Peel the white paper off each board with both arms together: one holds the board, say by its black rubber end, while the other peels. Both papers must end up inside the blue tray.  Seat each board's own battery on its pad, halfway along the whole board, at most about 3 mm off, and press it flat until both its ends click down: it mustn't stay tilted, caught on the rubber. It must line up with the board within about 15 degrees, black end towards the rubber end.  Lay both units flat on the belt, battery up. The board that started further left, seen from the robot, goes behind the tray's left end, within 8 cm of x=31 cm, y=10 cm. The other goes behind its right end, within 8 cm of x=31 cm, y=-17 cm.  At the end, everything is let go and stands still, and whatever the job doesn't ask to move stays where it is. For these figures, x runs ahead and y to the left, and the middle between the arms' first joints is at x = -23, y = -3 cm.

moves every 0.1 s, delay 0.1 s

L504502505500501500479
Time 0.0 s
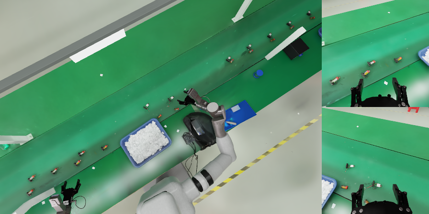C578 R536790331434559547559501581070e607786232 L364789195488557581599501514071e424791094

L509504510500502500479
L521508524500504500487
L530512534499506500500e494501505
L542515546499508500500e490501509
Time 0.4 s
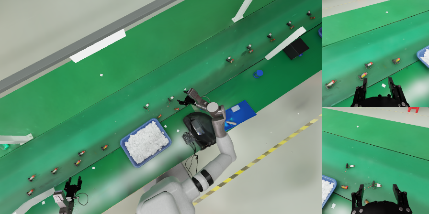C578 R536790331434559547559501581070e607786232 L371792204491557581599501510051e423793097

L546519552498509500500
L551519556499511500500
L551518556499511500500
L551517556499511499500
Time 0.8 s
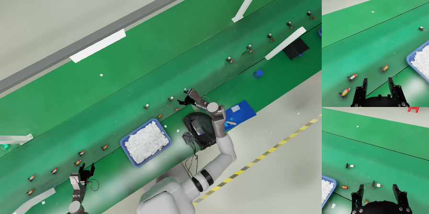C578 R536790331434559547559501581070e607786232 L386799222499559581600502500051e418795103

L551517556499511500500
L549518556499510500500e484509543
L550518556499510499500e487509547
L549518555499510500500
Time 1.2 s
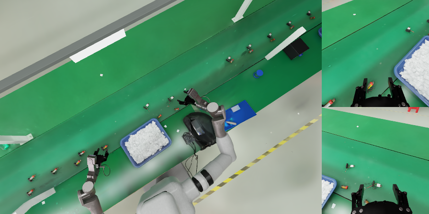C578 R536790331434559547559501581070e607786232 L405807244510561579599502486051e412799120

L549518556499510500500
L550518555499510499500
L549518555499510499500
L549517556499510500500
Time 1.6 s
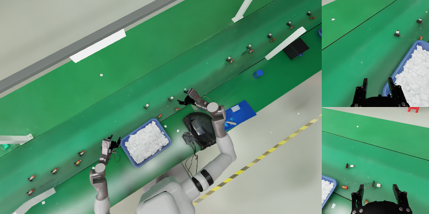C578 R536790331434559547559501581070e607786232 L424815266521562576596501473051e412803141

L548517556499509500500
L549518555499509500500
L548519555499510500500
L548519554499510500500
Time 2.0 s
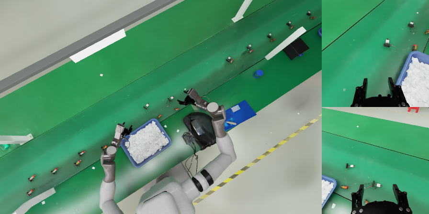C578 R536790331434559547559501581070e607786232 L444823289530563572592500461051e417802163

L545519554498509501500
L540521548498507501500
L533522543499505500500
L524523533
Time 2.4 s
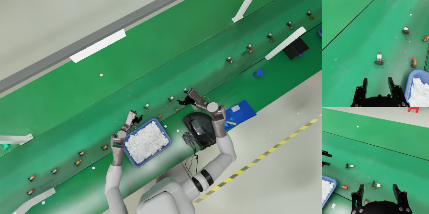C578 R536790331434559547559501581070e607786232 L462832311539564567586500450051e427795185

L518522527
L511517518
L507511511e505488513
L502505505e499491507
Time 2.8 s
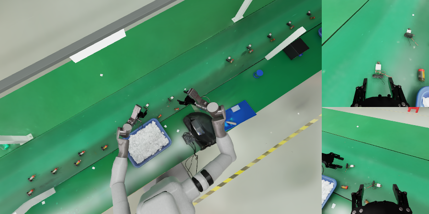C578 R536790331434559547559501581070e607786232 L468838319540564566586498450051e434791193

L499502501
hold
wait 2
L502506503500502501500
L504511505500504501500
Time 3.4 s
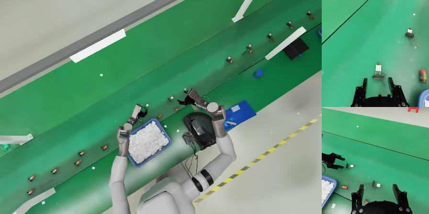C578 R536790331434559547559501581070e607786232 L468839320539564566586500449051e434789195

L505514506500504500500
L504514507
L503512505
L503509503
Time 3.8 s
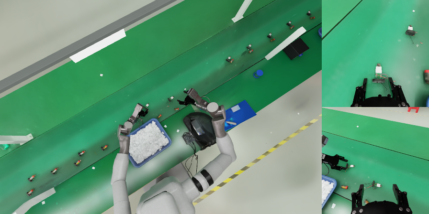C578 R536790331434559547559501581070e607786232 L470844322542564565584500446051e437786199

L501505502500501501469
L499504500499501502469
L500501500500501501481
L500500500500501501489
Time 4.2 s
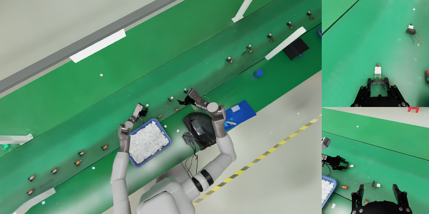C578 R536790331434559547559501581070e607786232 L470846323542564564584500445032e437783201

L500500500500500500489
L499500500500500500489
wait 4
R495503498500498500460 L500494500
R490506496500495499460 L500487500
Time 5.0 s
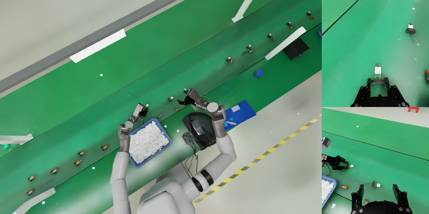C578 R536791331434559547559501581064e607785233 L470846323542564564583500445032e437783200

R477515492500490499472 L496479496500503500490
R467521489500486498491 L492476491501505500490
R455529484499480498500 L480485478501512500490
R448532482500476497500 L474495465500519500490
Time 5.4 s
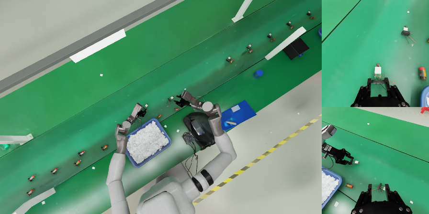C578 R522799326427560533540499592031e605784237 L469838317550564559577499436032e428782197

R446535482499475496500 L464501461500519502490
R444534482500474497500 L466500462501520501490
R443532483500474497500 L473503470501516501490
R442531482500474497500 L477507479500510501490
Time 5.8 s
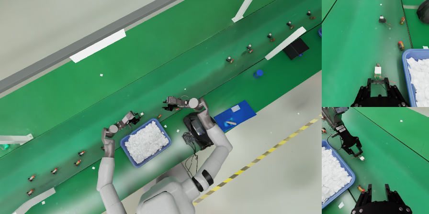C578 R503813319423564507508499600031e597782247 L458838303563564545559500419032e418780193

R441529483500474498500e448500534 L488515489499505501490
R441529483500474498500e442496533 L494521496
R445529485500476498500 L501518499
R445528485500477498500 L502514499
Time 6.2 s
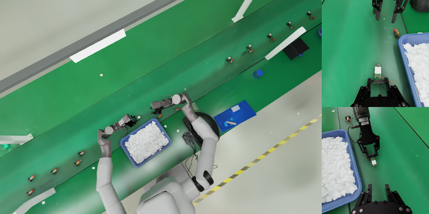C578 R478828310430567475466499594031e573783260 L453845299565564540553500415032e418780193

R453525486500483498500 L501507500
R461521488500488498500 L501503499
R472520489500493499500
R478519490500496499500
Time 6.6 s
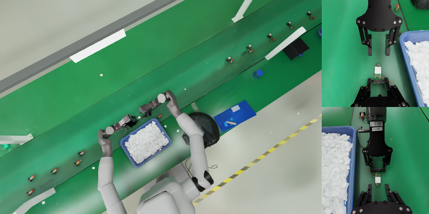C578 R463837305436568463449500586031e553780265 L453846299565564540553500415032e420780194

R485515492
R490509494
R496504498e501495503
R499502499e503495503
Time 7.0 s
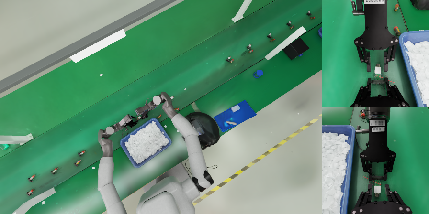C578 R457842302437568461447500585031e547780265 L453846299565564540553500415032e420780194

R503502502
R501500502
hold
hold
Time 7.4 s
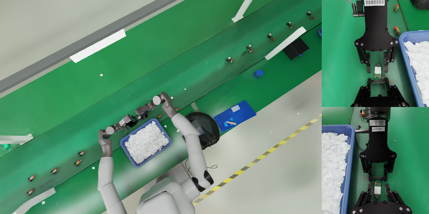C578 R457842302438568461447500585031e548779266 L453846299565564540553500415032e420780194

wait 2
R500505499500503500500
R501510499500506500500
R502513498500505500500
R502511498
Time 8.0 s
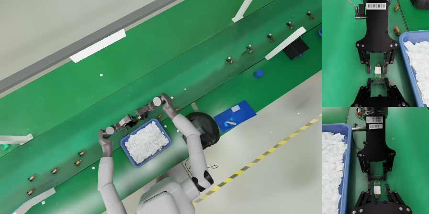C578 R457845302436568465452500588031e550781265 L453846299565564540553500415032e420780194

R500506499500501500480
R500502501500500500480e500496502
R500501500499500500487e500496502
hold
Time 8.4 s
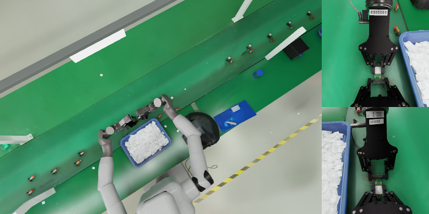C578 R457847301436568465452500588015e550781265 L453846299565564540553500415032e420780194

hold
hold
R501496501500500500506
R501492501
R503489502
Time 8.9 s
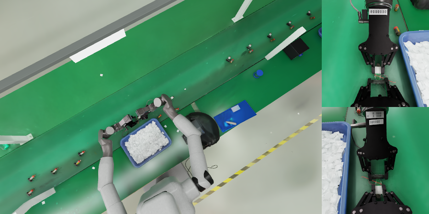C578 R457846302436568465452500588015e551781265 L453846299565564540553500415032e420780194

R504487502
R501491501
R499496500e504495503
Re503496502
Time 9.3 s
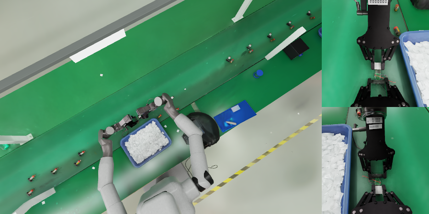C578 R458842302436568465453500588015e553780266 L453846299565564540553500415032e420780194

hold
hold
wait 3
R503496498
R507492495
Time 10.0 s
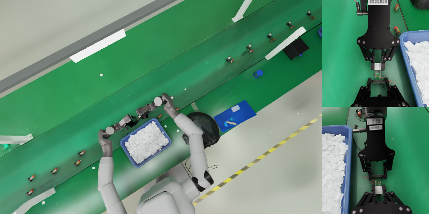C578 R458842302436568465452500588015e554779266 L453846299565564540553500415032e420780194

R515484488
R521479482
R529481470501498499500
R533487459502496497500e554487493
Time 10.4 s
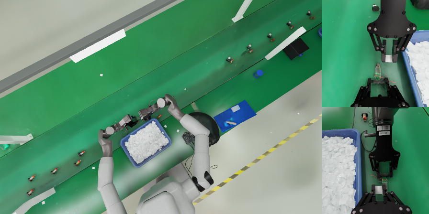C578 R466834295436569465452500588015e568777265 L453846299565564540553500415032e420780194

R531499456502495497500e547487491
R529508458502496497500
R523515467500498497500
R518519476
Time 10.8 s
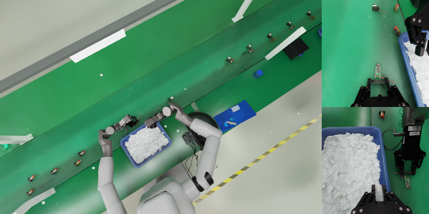C578 R477835280440572464448499585015e583774262 L453846299565564540553500415032e420780194

R511515485
R507511490
R503505495
R501502497
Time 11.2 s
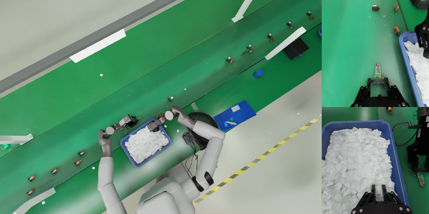C578 R480840276441572464448500586015e587774260 L453846299565564540553500415032e420780194

hold
hold
hold
R500500499500499500518
R500499499500499500518
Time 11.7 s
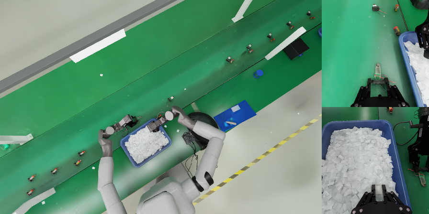C578 R480840276441572464448500585018e588774260 L453846299565564540553500415032e420780194

R503494504500500500512
R506489509
R514483525500499501500
R522480539
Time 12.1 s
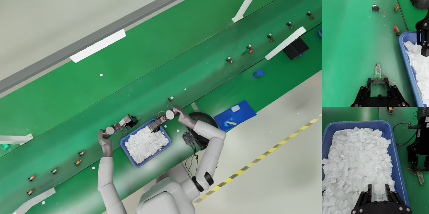C578 R482837278441572462447501585032e588773260 L453846299565564540553500415032e420780194

R528488553500500503500
R531496557499499504500
R526509548
R518514538499501501500
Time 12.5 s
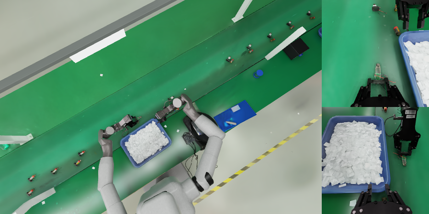C578 R494834297440569460444500583032e584771263 L453846299565564540553500415032e420780194

R511514522e482492511
R508511515
R503505506
R501501502
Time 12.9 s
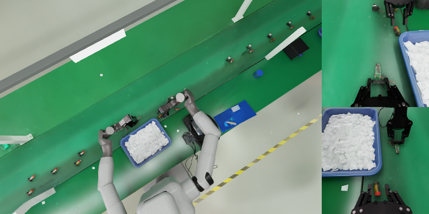C578 R498839305439568460445500583032e578770266 L453846299565564540553500415032e420780194

hold
hold
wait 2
R499505498
R498511497
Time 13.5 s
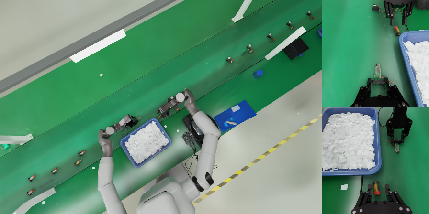C578 R498839305439568460445500583032e578770266 L453846299565564540553500415032e420780194

R499515496
R499516496
R499514498
R500511499e496496503
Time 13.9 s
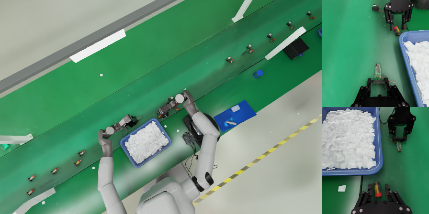C578 R497844304439568459445500583032e576772266 L453846299565564540553500415032e420780194

R500506500500501500476e499494503
R502503501501500499476
R501500501500500500485
R500500500500500500493
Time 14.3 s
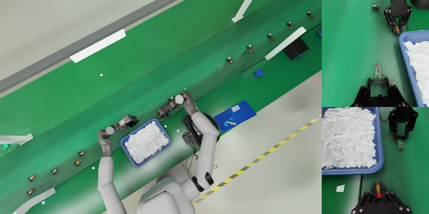C578 R497847304439568460445500583016e575771267 L453846299565564540553500415032e420780194

R500500500500500500493
R500500500500500500493
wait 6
R499493500
R498487500
R493475500
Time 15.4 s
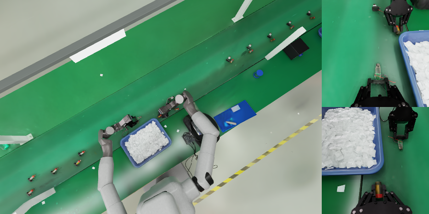C578 R497845304439568459445501584015e576770267 L453846299565564540553500415032e420780194

R489466500
R476471501501501501490
R467481502501502501490
R450490500500503501490e475495509
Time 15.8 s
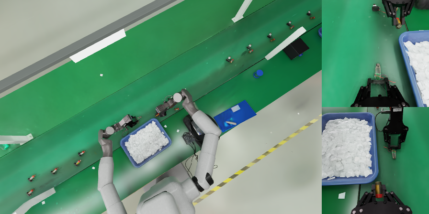C578 R491835304439569461447501585015e576767268 L453846299565564540553500415032e420780194

R438494501500504501490e464497510
R439501498501503500490
R444504497501503500490
R458512493
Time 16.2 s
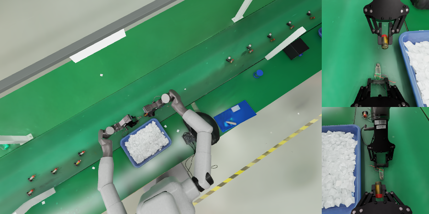C578 R468834305436568465452500588015e564767271 L453846299565564540553500415032e420780194

R469516490
R483516491
R490511493
R496506498
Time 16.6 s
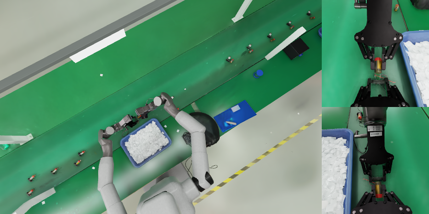C578 R457839302436568465452500588015e555769270 L453846299565564540553500415032e420780194

R498503499
hold
hold
hold
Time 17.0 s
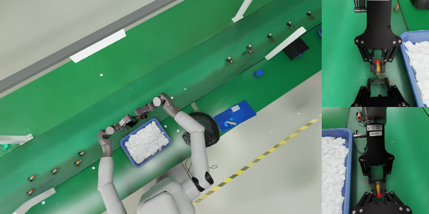C578 R456840301436568465452500588015e553770270 L453846299565564540553500415032e420780194

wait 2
R498504499
R496507498
R497510498
R499510499
R501511499
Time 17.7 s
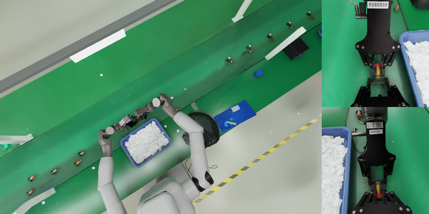C578 R455843301436568465452500588015e552771270 L453846299565564540553500415032e420780194

R502512500
R502510500
R503509499
R503509499
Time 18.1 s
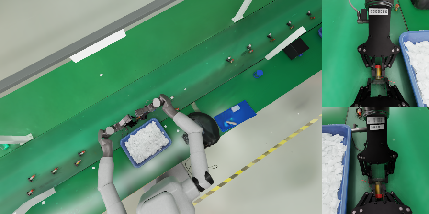C578 R455845301435568465452499588015e551772269 L453846299565565540553500415032e420780194

R503508499
R503508499
R503508499
R503508499
R503508499
R503508499
R503508499
R503508499
R503508499
R502505500499501498514
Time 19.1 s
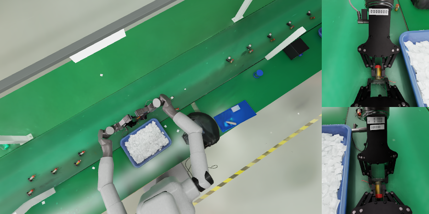C578 R455845301435567465452499588015e551773269 L453846299565565540553500415032e420780194

R502501500499501499511
R501499500500501499508
R500496500
R503491501
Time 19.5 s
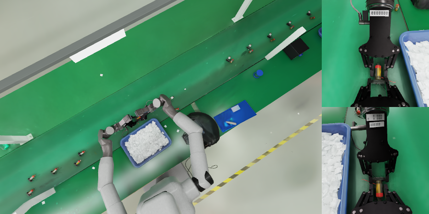C578 R456846300436568465453500588025e552772269 L453846299565565540553500415032e419780194

R506487504
R515479509500503500493 L497494497
R521472512500506500493 L493489495
R531479518500513499495 L479484488
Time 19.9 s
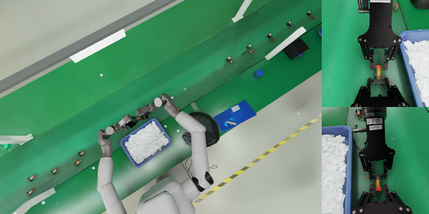C578 R460840302435569467455501589022e558770270 L452846298565565540553499415032e417780192

R535488520500519497500 L470480482
R546495521499526495500 L453485473502497499490
R551495523498531496500 L444491467502496499490
R555496523499532495500 L439495463502496499490
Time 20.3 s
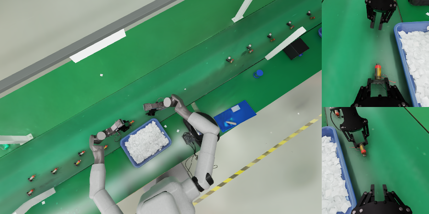C578 R475836312431572489487503599019e578766267 L437842288564565541555499416032e407780182

R555497522499532494500 L441493465502496500490
R553496522499532495500 L449494470502496500490
R553497522498532495500 L457495476502497499490
R551497521498530495500 L470502484
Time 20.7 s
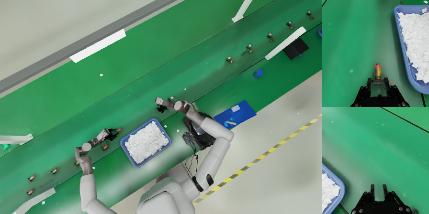C578 R497834323439577520536503593019e596762259 L414843273562565544559499419032e398779168

R549496521499529495500 L477508490
R542497518499525496500e513500488 L489508496
R535498515499520496500e509502491 L496505501
R525507510499514498500 L501500504e499495503
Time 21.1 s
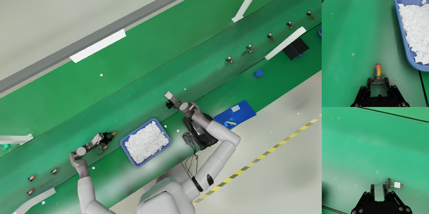C578 R516833332457581540570501572019e603760254 L406846268561565545560499420032e397780166

R517513508500510499500 L501499503e497494502
R509514505499506499500
R502512502
R499507501
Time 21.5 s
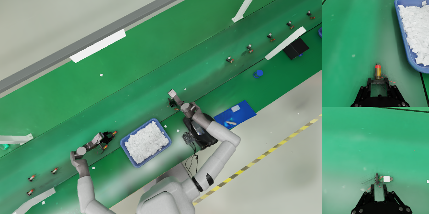C578 R522837336464582545578500562019e603761254 L407846269562564545560499420032e396778167

R500503500
hold
hold
R497505503 L499499500500500501514
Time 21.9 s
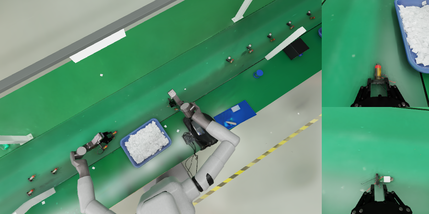C578 R522839336464582545578500562019e602762254 L407846269562564545560499420032e396778167

R493510507 L499498500500500501514
R491513508 L499491501501500500515
R490513509 L499485501501500500508
R493511507 L498475501
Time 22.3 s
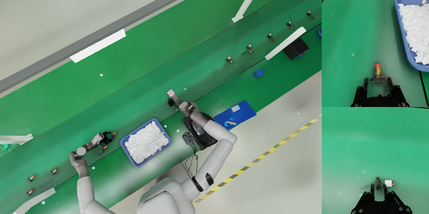C578 R519844339464582545578500562019e599765256 L406845268561565545560499420048e395777165

R495509505 L498468501
R498504503500501500494 L498472502
R499501501500501500494 L500479503
R499500500500500500490 L501488503e495491499
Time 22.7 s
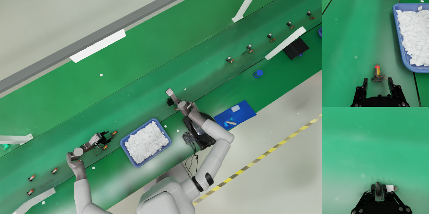C578 R518846340465582545579500562016e597767257 L405838267561565545560499420049e393775163

R499499500500500500492 L501492503e497492500
R499499500500500500493 L500497501
R500500500500500500495 L501496502
R500500500500500500495 L501495502
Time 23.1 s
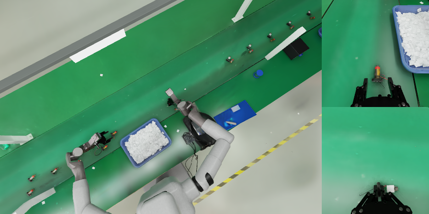C578 R518846340465582545579500562006e597767257 L405836268561565545560499420049e392773163

R500500500500500500495 L501495502
R500500500500500500504 L501496502
L501498502
hold
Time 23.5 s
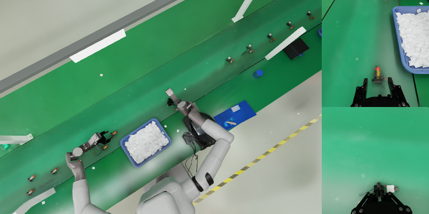C578 R518846340465582545579500562006e597767257 L405835268561565545560500420049e392773163

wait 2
R497493498
R494486497
R482480491
R473479485
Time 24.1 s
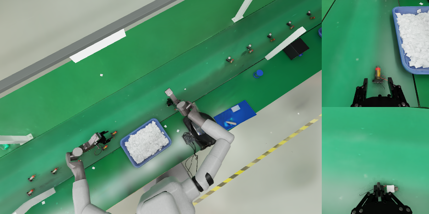C578 R516843339465582545579500561006e596767257 L405835268561565545560500420049e392773163

R455487474501501501500
R444495468501502501500
R433501459499501501500
R432501459499502501500e458536505
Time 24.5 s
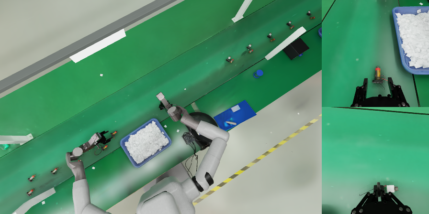C578 R496839327468582547582499557006e587773260 L405835268561565545560500420049e392773163

R430499458500502502500e452538502
R431501456499502502500
R436501459499501501500
R440501464499501501500
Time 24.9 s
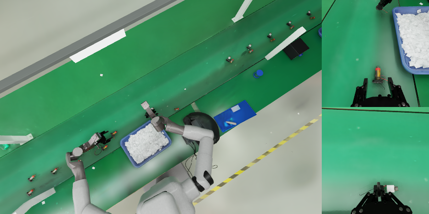C578 R473839313469582549584499554006e571784261 L405835268561565545560500420049e392773163

R453503472
R463505477499501501500
R477512486e476511492
R484518490e484510492
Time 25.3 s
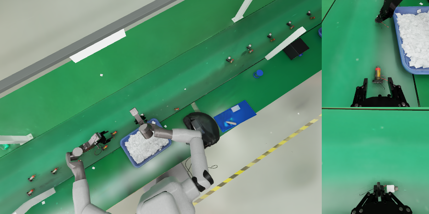C578 R456840303469582549585500553006e555790259 L405835268561565545560500420049e392773163

R494518495
R499514497
R500507500
R500503499
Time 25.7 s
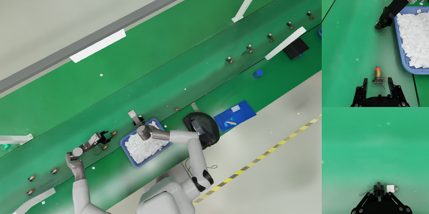C578 R453845301469582549585500553006e552792257 L405835268561565545560500420049e392773163

hold
hold
R500501500500500500514
R500501500500500500513
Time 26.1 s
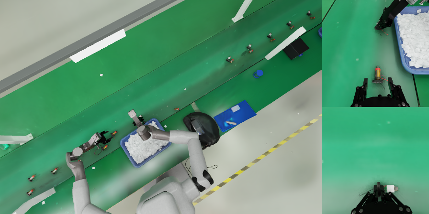C578 R453846301470582549585500553008e552792257 L405835268561565545560500420049e392773163

R500494500500500500510
R501488500
R500484501501498500513
R500484502501496501513
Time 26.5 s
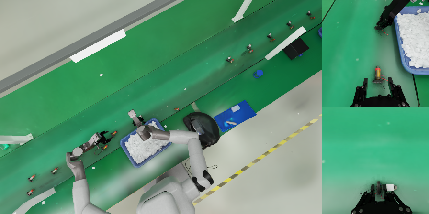C578 R453843301470582548585500553020e553791258 L405835268561565545560500420049e392772163

R502489503500489502508 Le497493500
R504494503501483503500 Le497492500
R508497506502476503500 L497502497
R509499505502471503500 L498501498
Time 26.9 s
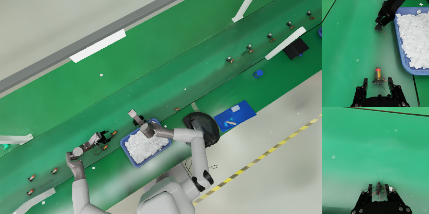C578 R453840301457580541572503570030e560787261 L405835269561564545559500420049e392771163

R512498509502470503500 L505500503
R511498508502471503500 L510499506
R510499508502482502500 L510499505
R511499509502481502500 L521497512500502500500
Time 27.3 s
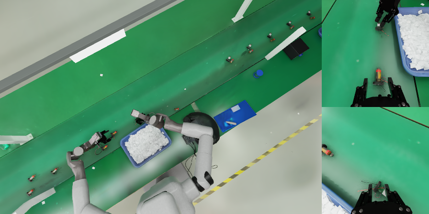C578 R455839302439577520537505593030e571777265 L407835270561565546560500420049e392771164

R507499504501471504500 L532496520500503500500
R512499512502469503500 L550493530501505499500
R511499511502469503500 L556493535500504500500
R509498510502471504500e477497506 L560494536500504500500
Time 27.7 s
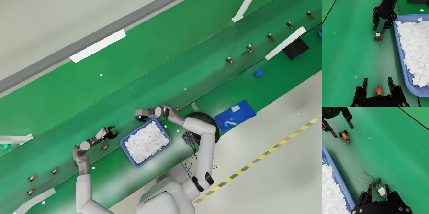C578 R458838302431572489489505599030e570770268 L423833281563565544557500418049e396772172

R508499510502473503500e470502505 L560494536500505500500
R505499508501478503500 L551503531500504500500
R503499507501482503500 L543509528
R500505504501488502500 L532515520
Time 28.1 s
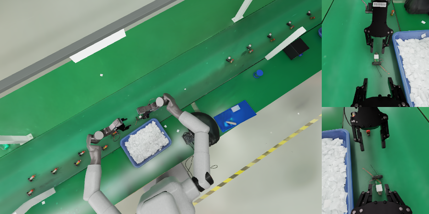C578 R461838303435569468457502590030e560769270 L442832293565564541553500415049e404773184

R497510501501492501500 L527517515
R496511498500495500500 L516515509
R496510498 L511511505
R498506498 L504505502
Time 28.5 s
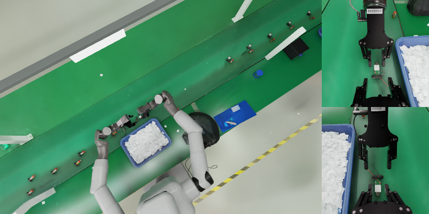C578 R460841304438568462448500585030e550770270 L451838298565564541553500415049e412775191

R500503499 L502502500
hold
hold
L503506502
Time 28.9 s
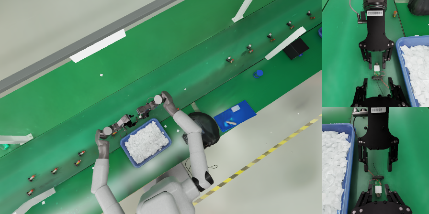C578 R459842303438568461448500585030e549771270 L452839298565564541553500415049e413775192

L505511505
L507515505
L507517504
L506514503
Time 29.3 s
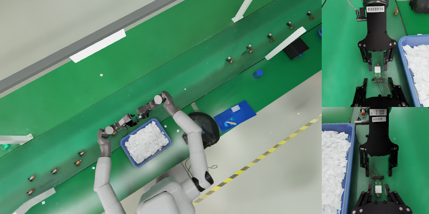C578 R459842303438568461448500585030e549771270 L454844300565564541553500415049e417776194

L504511502
L502506501500501500470
L501503500499501500470
L500501500499500500481
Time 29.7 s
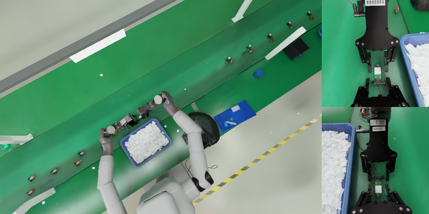C578 R459842303438568461448500585030e549771270 L455846301566564540552500415032e421777196

L500501500500500501489
L499501500500500501489
L499501499500500500489
hold
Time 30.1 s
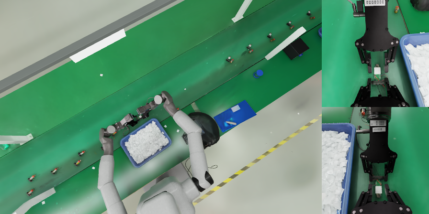C578 R459842303438568461448500585030e549771270 L455846301565564540552500415032e421777197

hold
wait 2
R499506501
R498511501
R499513499
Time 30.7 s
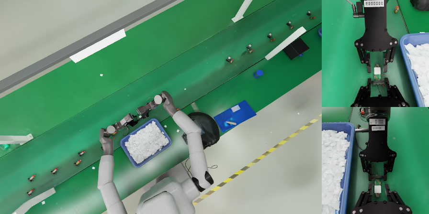C578 R459843304438568462448500585030e548771269 L455846301565564540552500415032e421777196

R500511499
R500506499500500500481
R500502499500500500481
R501502499500500500488
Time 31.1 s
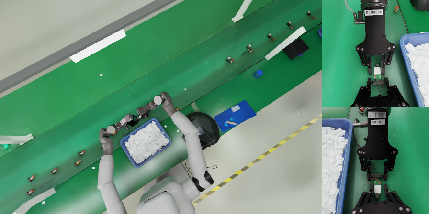C578 R459846303437568462448500585020e545773268 L455846301565564540552500415032e421777196

hold
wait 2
R501497500500500499506
R502493501
R503488502
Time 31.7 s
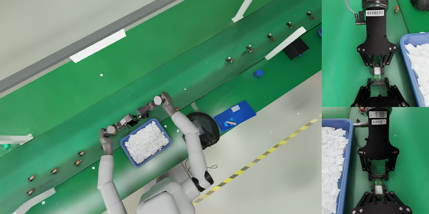C578 R459846303438568462448500585015e546773268 L455846301565564540552500415032e421777196

R503486503
R501490501
R499495500
R498497499
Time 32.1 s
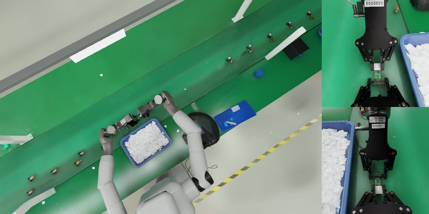C578 R460843304438569462448500585015e549771269 L455846301566564540552500415032e421777196

R498497500
R498497499
R498498500
R499498500
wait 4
R502496497
R505492494
R513484487500501500500
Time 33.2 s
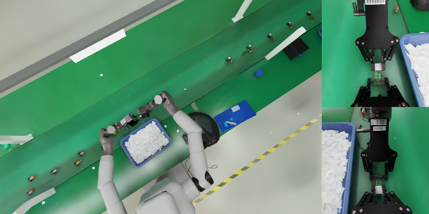C578 R460841303438569462447500585015e552770270 L455846301566564540552500415032e421777196

R519478480500502500500
R525481466501505499500
R527486455502509498500
R527498450501508497500
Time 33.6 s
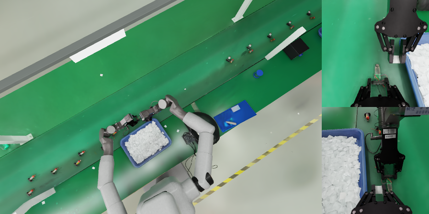C578 R469833291436570469456499590015e574766268 L455846301566564540552500415032e421777196

R524506453501507497500
R519515464500505498500
R515519472
R511517484
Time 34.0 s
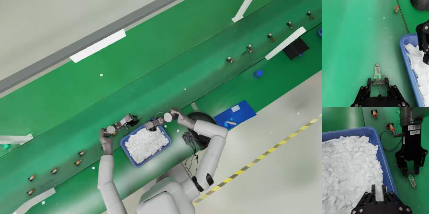C578 R476837277435572474463499593015e589765263 L455846301566564540552500415032e421777196

R507511490
R503506496
R501503498
R501502499
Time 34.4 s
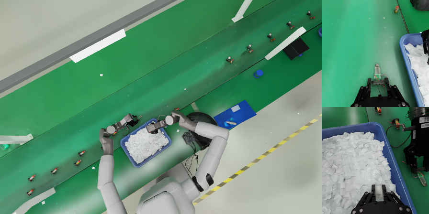C578 R477840275435572474462500593015e591765262 L455846301566564540552500415032e421777196

R501502499
hold
hold
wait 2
R500500500500500500518
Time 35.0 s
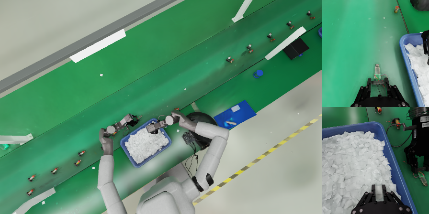C578 R478840274436572474462500593015e591765262 L455846301566564540552500415032e421777196

R500499500500500500518
R503494503500500500513
R506490506
R517484516
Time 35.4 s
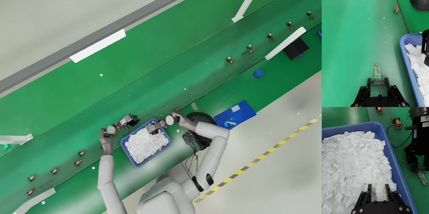C578 R479839275436572474462500593032e592764261 L455846301566564540552500415032e421777196

R526479523
R538485536
R546493543
R553502548500504500500
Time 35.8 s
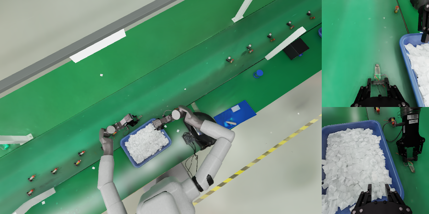C578 R491833284436571472461500592032e597760259 L455846301566564540552500415032e421777196

R554504549500506500500
R554508548500507501500
R554510547500508502500e504507495
R550511542499508501500e500510497
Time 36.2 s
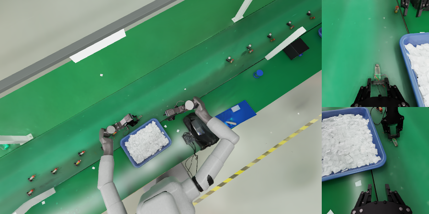C578 R512835303433570477467499594032e600759257 L455846301566564540552500415032e421777196

R545511537499508501500
R534508529499506501500
R527506524499505501500
R516503517500504501500
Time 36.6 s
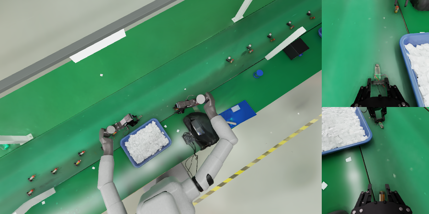C578 R529839316430569482475500597032e599762257 L455846301566564540552500415032e421777196

R511503511
R504501505
R501500502
hold
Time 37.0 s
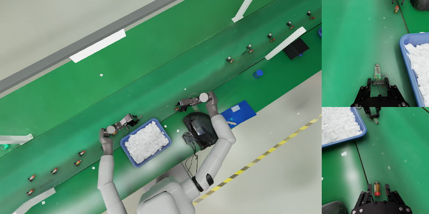C578 R533840320429569484478500598032e597764258 L455846301566564540552500415032e421777196

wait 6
R499505500
R499511499
R499515498
R499516498
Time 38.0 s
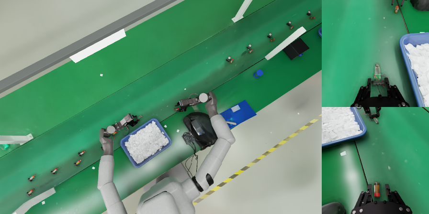C578 R532842320429568484478500598032e596765258 L455846301565564540552500415032e421777196

R499513499
R499511499
R500506500500501500476
R500503500500501500476
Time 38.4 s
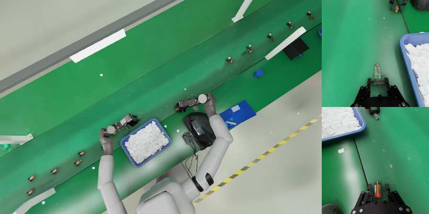C578 R532847319429568484478500598024e594767259 L455846301565564540552500415032e421777196

R501501499500500500484
R500501499500500500493
R500501499500500500493
R500501499499500500493
hold
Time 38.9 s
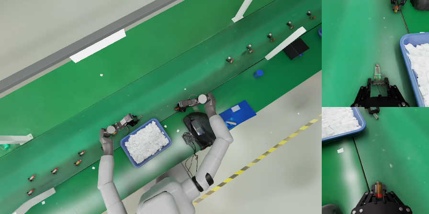C578 R532847319428568485479500598015e594767259 L455846301565564540552500415032e421777196

hold
hold
hold
R497494499
R493488499
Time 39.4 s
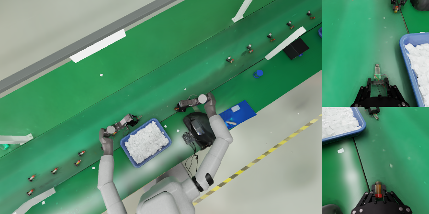C578 R532847319429568484479500598015e594767259 L455846301565564540552500415032e421777196

R479480498501498500490
R468476496501497500490
R449482492501493502490
R437490490501491502490
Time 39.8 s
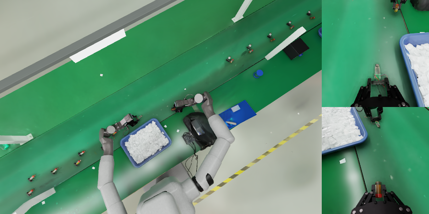C578 R522841317430569482476501597015e594765260 L455846301565564540552500415032e421777196

R426494487500489501490
R424494487500489501490
R423494487500489501490
R424495487500489501490
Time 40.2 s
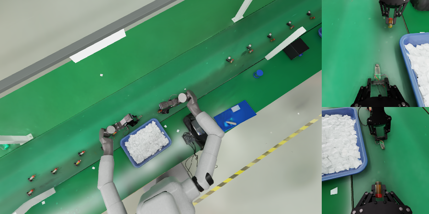C578 R491839311434569471460501592015e576769266 L455846301565564540552500415032e421777196

R429495487500490501490
R435496488500491501490
R449500488500494501490
R459502487500497501490
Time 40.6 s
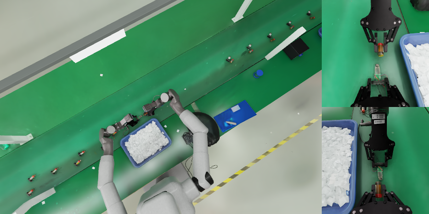C578 R467839306437568463450500586015e558771270 L455846301565564540552500415032e421777196

R475504490
R485502493
R494501498
R498500499
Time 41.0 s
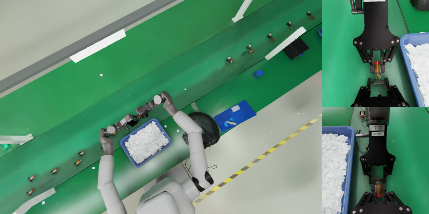C578 R458840303437568462448500585015e550772269 L455846301565564540552500415032e421777196

hold
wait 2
R499503500
R498507499
R498510499
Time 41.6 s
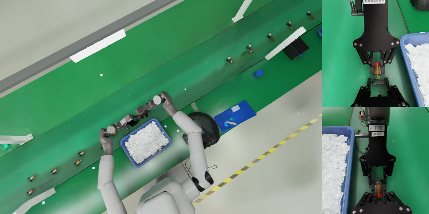C578 R457841303437568462448500586015e549772269 L455846301565564540552500415032e421777196

R499511499
R500510499
R501510500
R502509500
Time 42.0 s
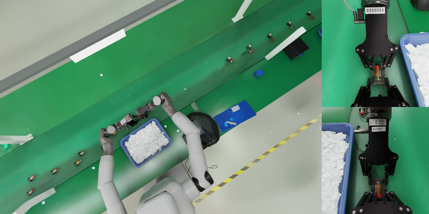C578 R457845302437568462448500585015e547773268 L455846301565564540552500415032e421777196

R502510500
R502510499
R503509499e499498501
R503509499e499498501
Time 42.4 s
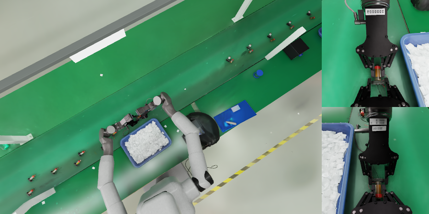C578 R457845302436566461448500586015e546774268 L455846301565564541553500415032e421777196

R504509499501499497490
R503509499
R503509499
R503509499
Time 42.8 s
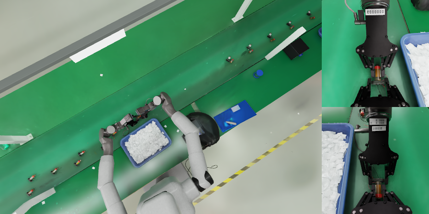C578 R457845302436567461448500585015e546773268 L455846301565564541553500415032e421777196

R503509499
R504509499
R504509499
R503505500501500498514
R502501500501500498511
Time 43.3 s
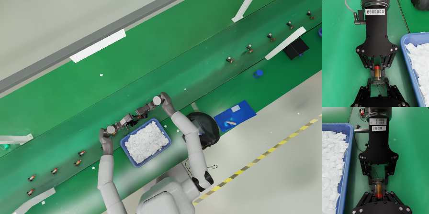C578 R457845302437567461448499585016e545773268 L455846301565564541553500415032e421777196

R501498499500500499508 L502499499500500500514
R499495501 L502498499500500500514
R502490503 L500491499500501500515
R504485504 L497485499500500500508
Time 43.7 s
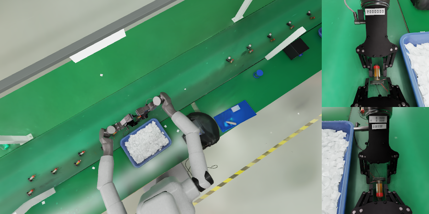C578 R457845302438568462448500585025e547772269 L455847300565565540553500415044e419777195

R513473510 L486472494
R522465515 L478463489
R525464519 L474461489
R523469516 L478463489
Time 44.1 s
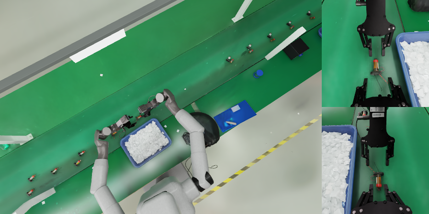C578 R464835306438568461447501585025e553768271 L448839296564566539553499415049e411774190

R515478511e511484504 L486472493
R509486508e506486504 L491479497
R505494504 L499487500
R502497502 L500491502
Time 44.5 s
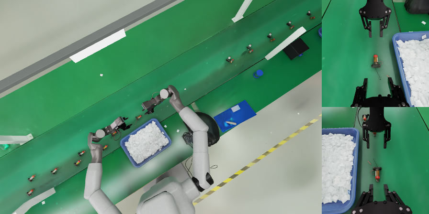C578 R470828310438568462448500585025e557763272 L442831292564566539553499415049e404771185

L502493502
L502493502
L502493502
L502493503
L501495502
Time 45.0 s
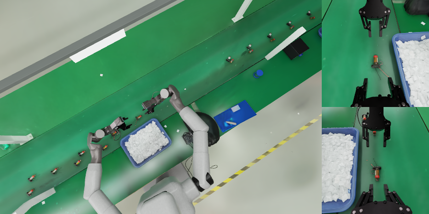C578 R470827310438568462448500585025e558762272 L442830292565565540553499415049e404771185

L501496501
L501498501
hold
hold
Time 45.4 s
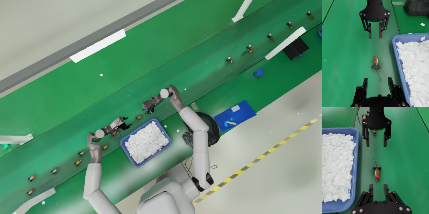C578 R470827310438568462448500585025e558762272 L442829293565565540553500415049e404771185

hold
hold
hold
hold
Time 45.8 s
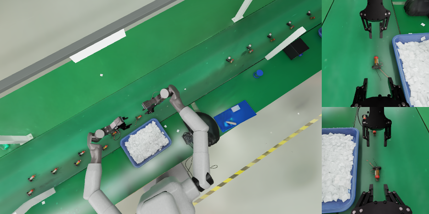C578 R470827310438568462448500585025e558762272 L442829293565565540553500415049e404771185

hold
hold
hold
hold
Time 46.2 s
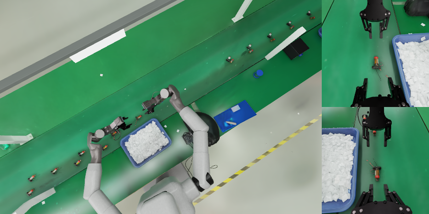C578 R470827310438568462448500585025e558762272 L442829293565565540553500415049e404771185

hold
hold
hold
hold
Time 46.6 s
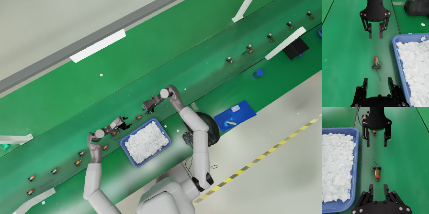C578 R470827310438568462448500585025e558762272 L442829293565565540553500415049e404771185

done
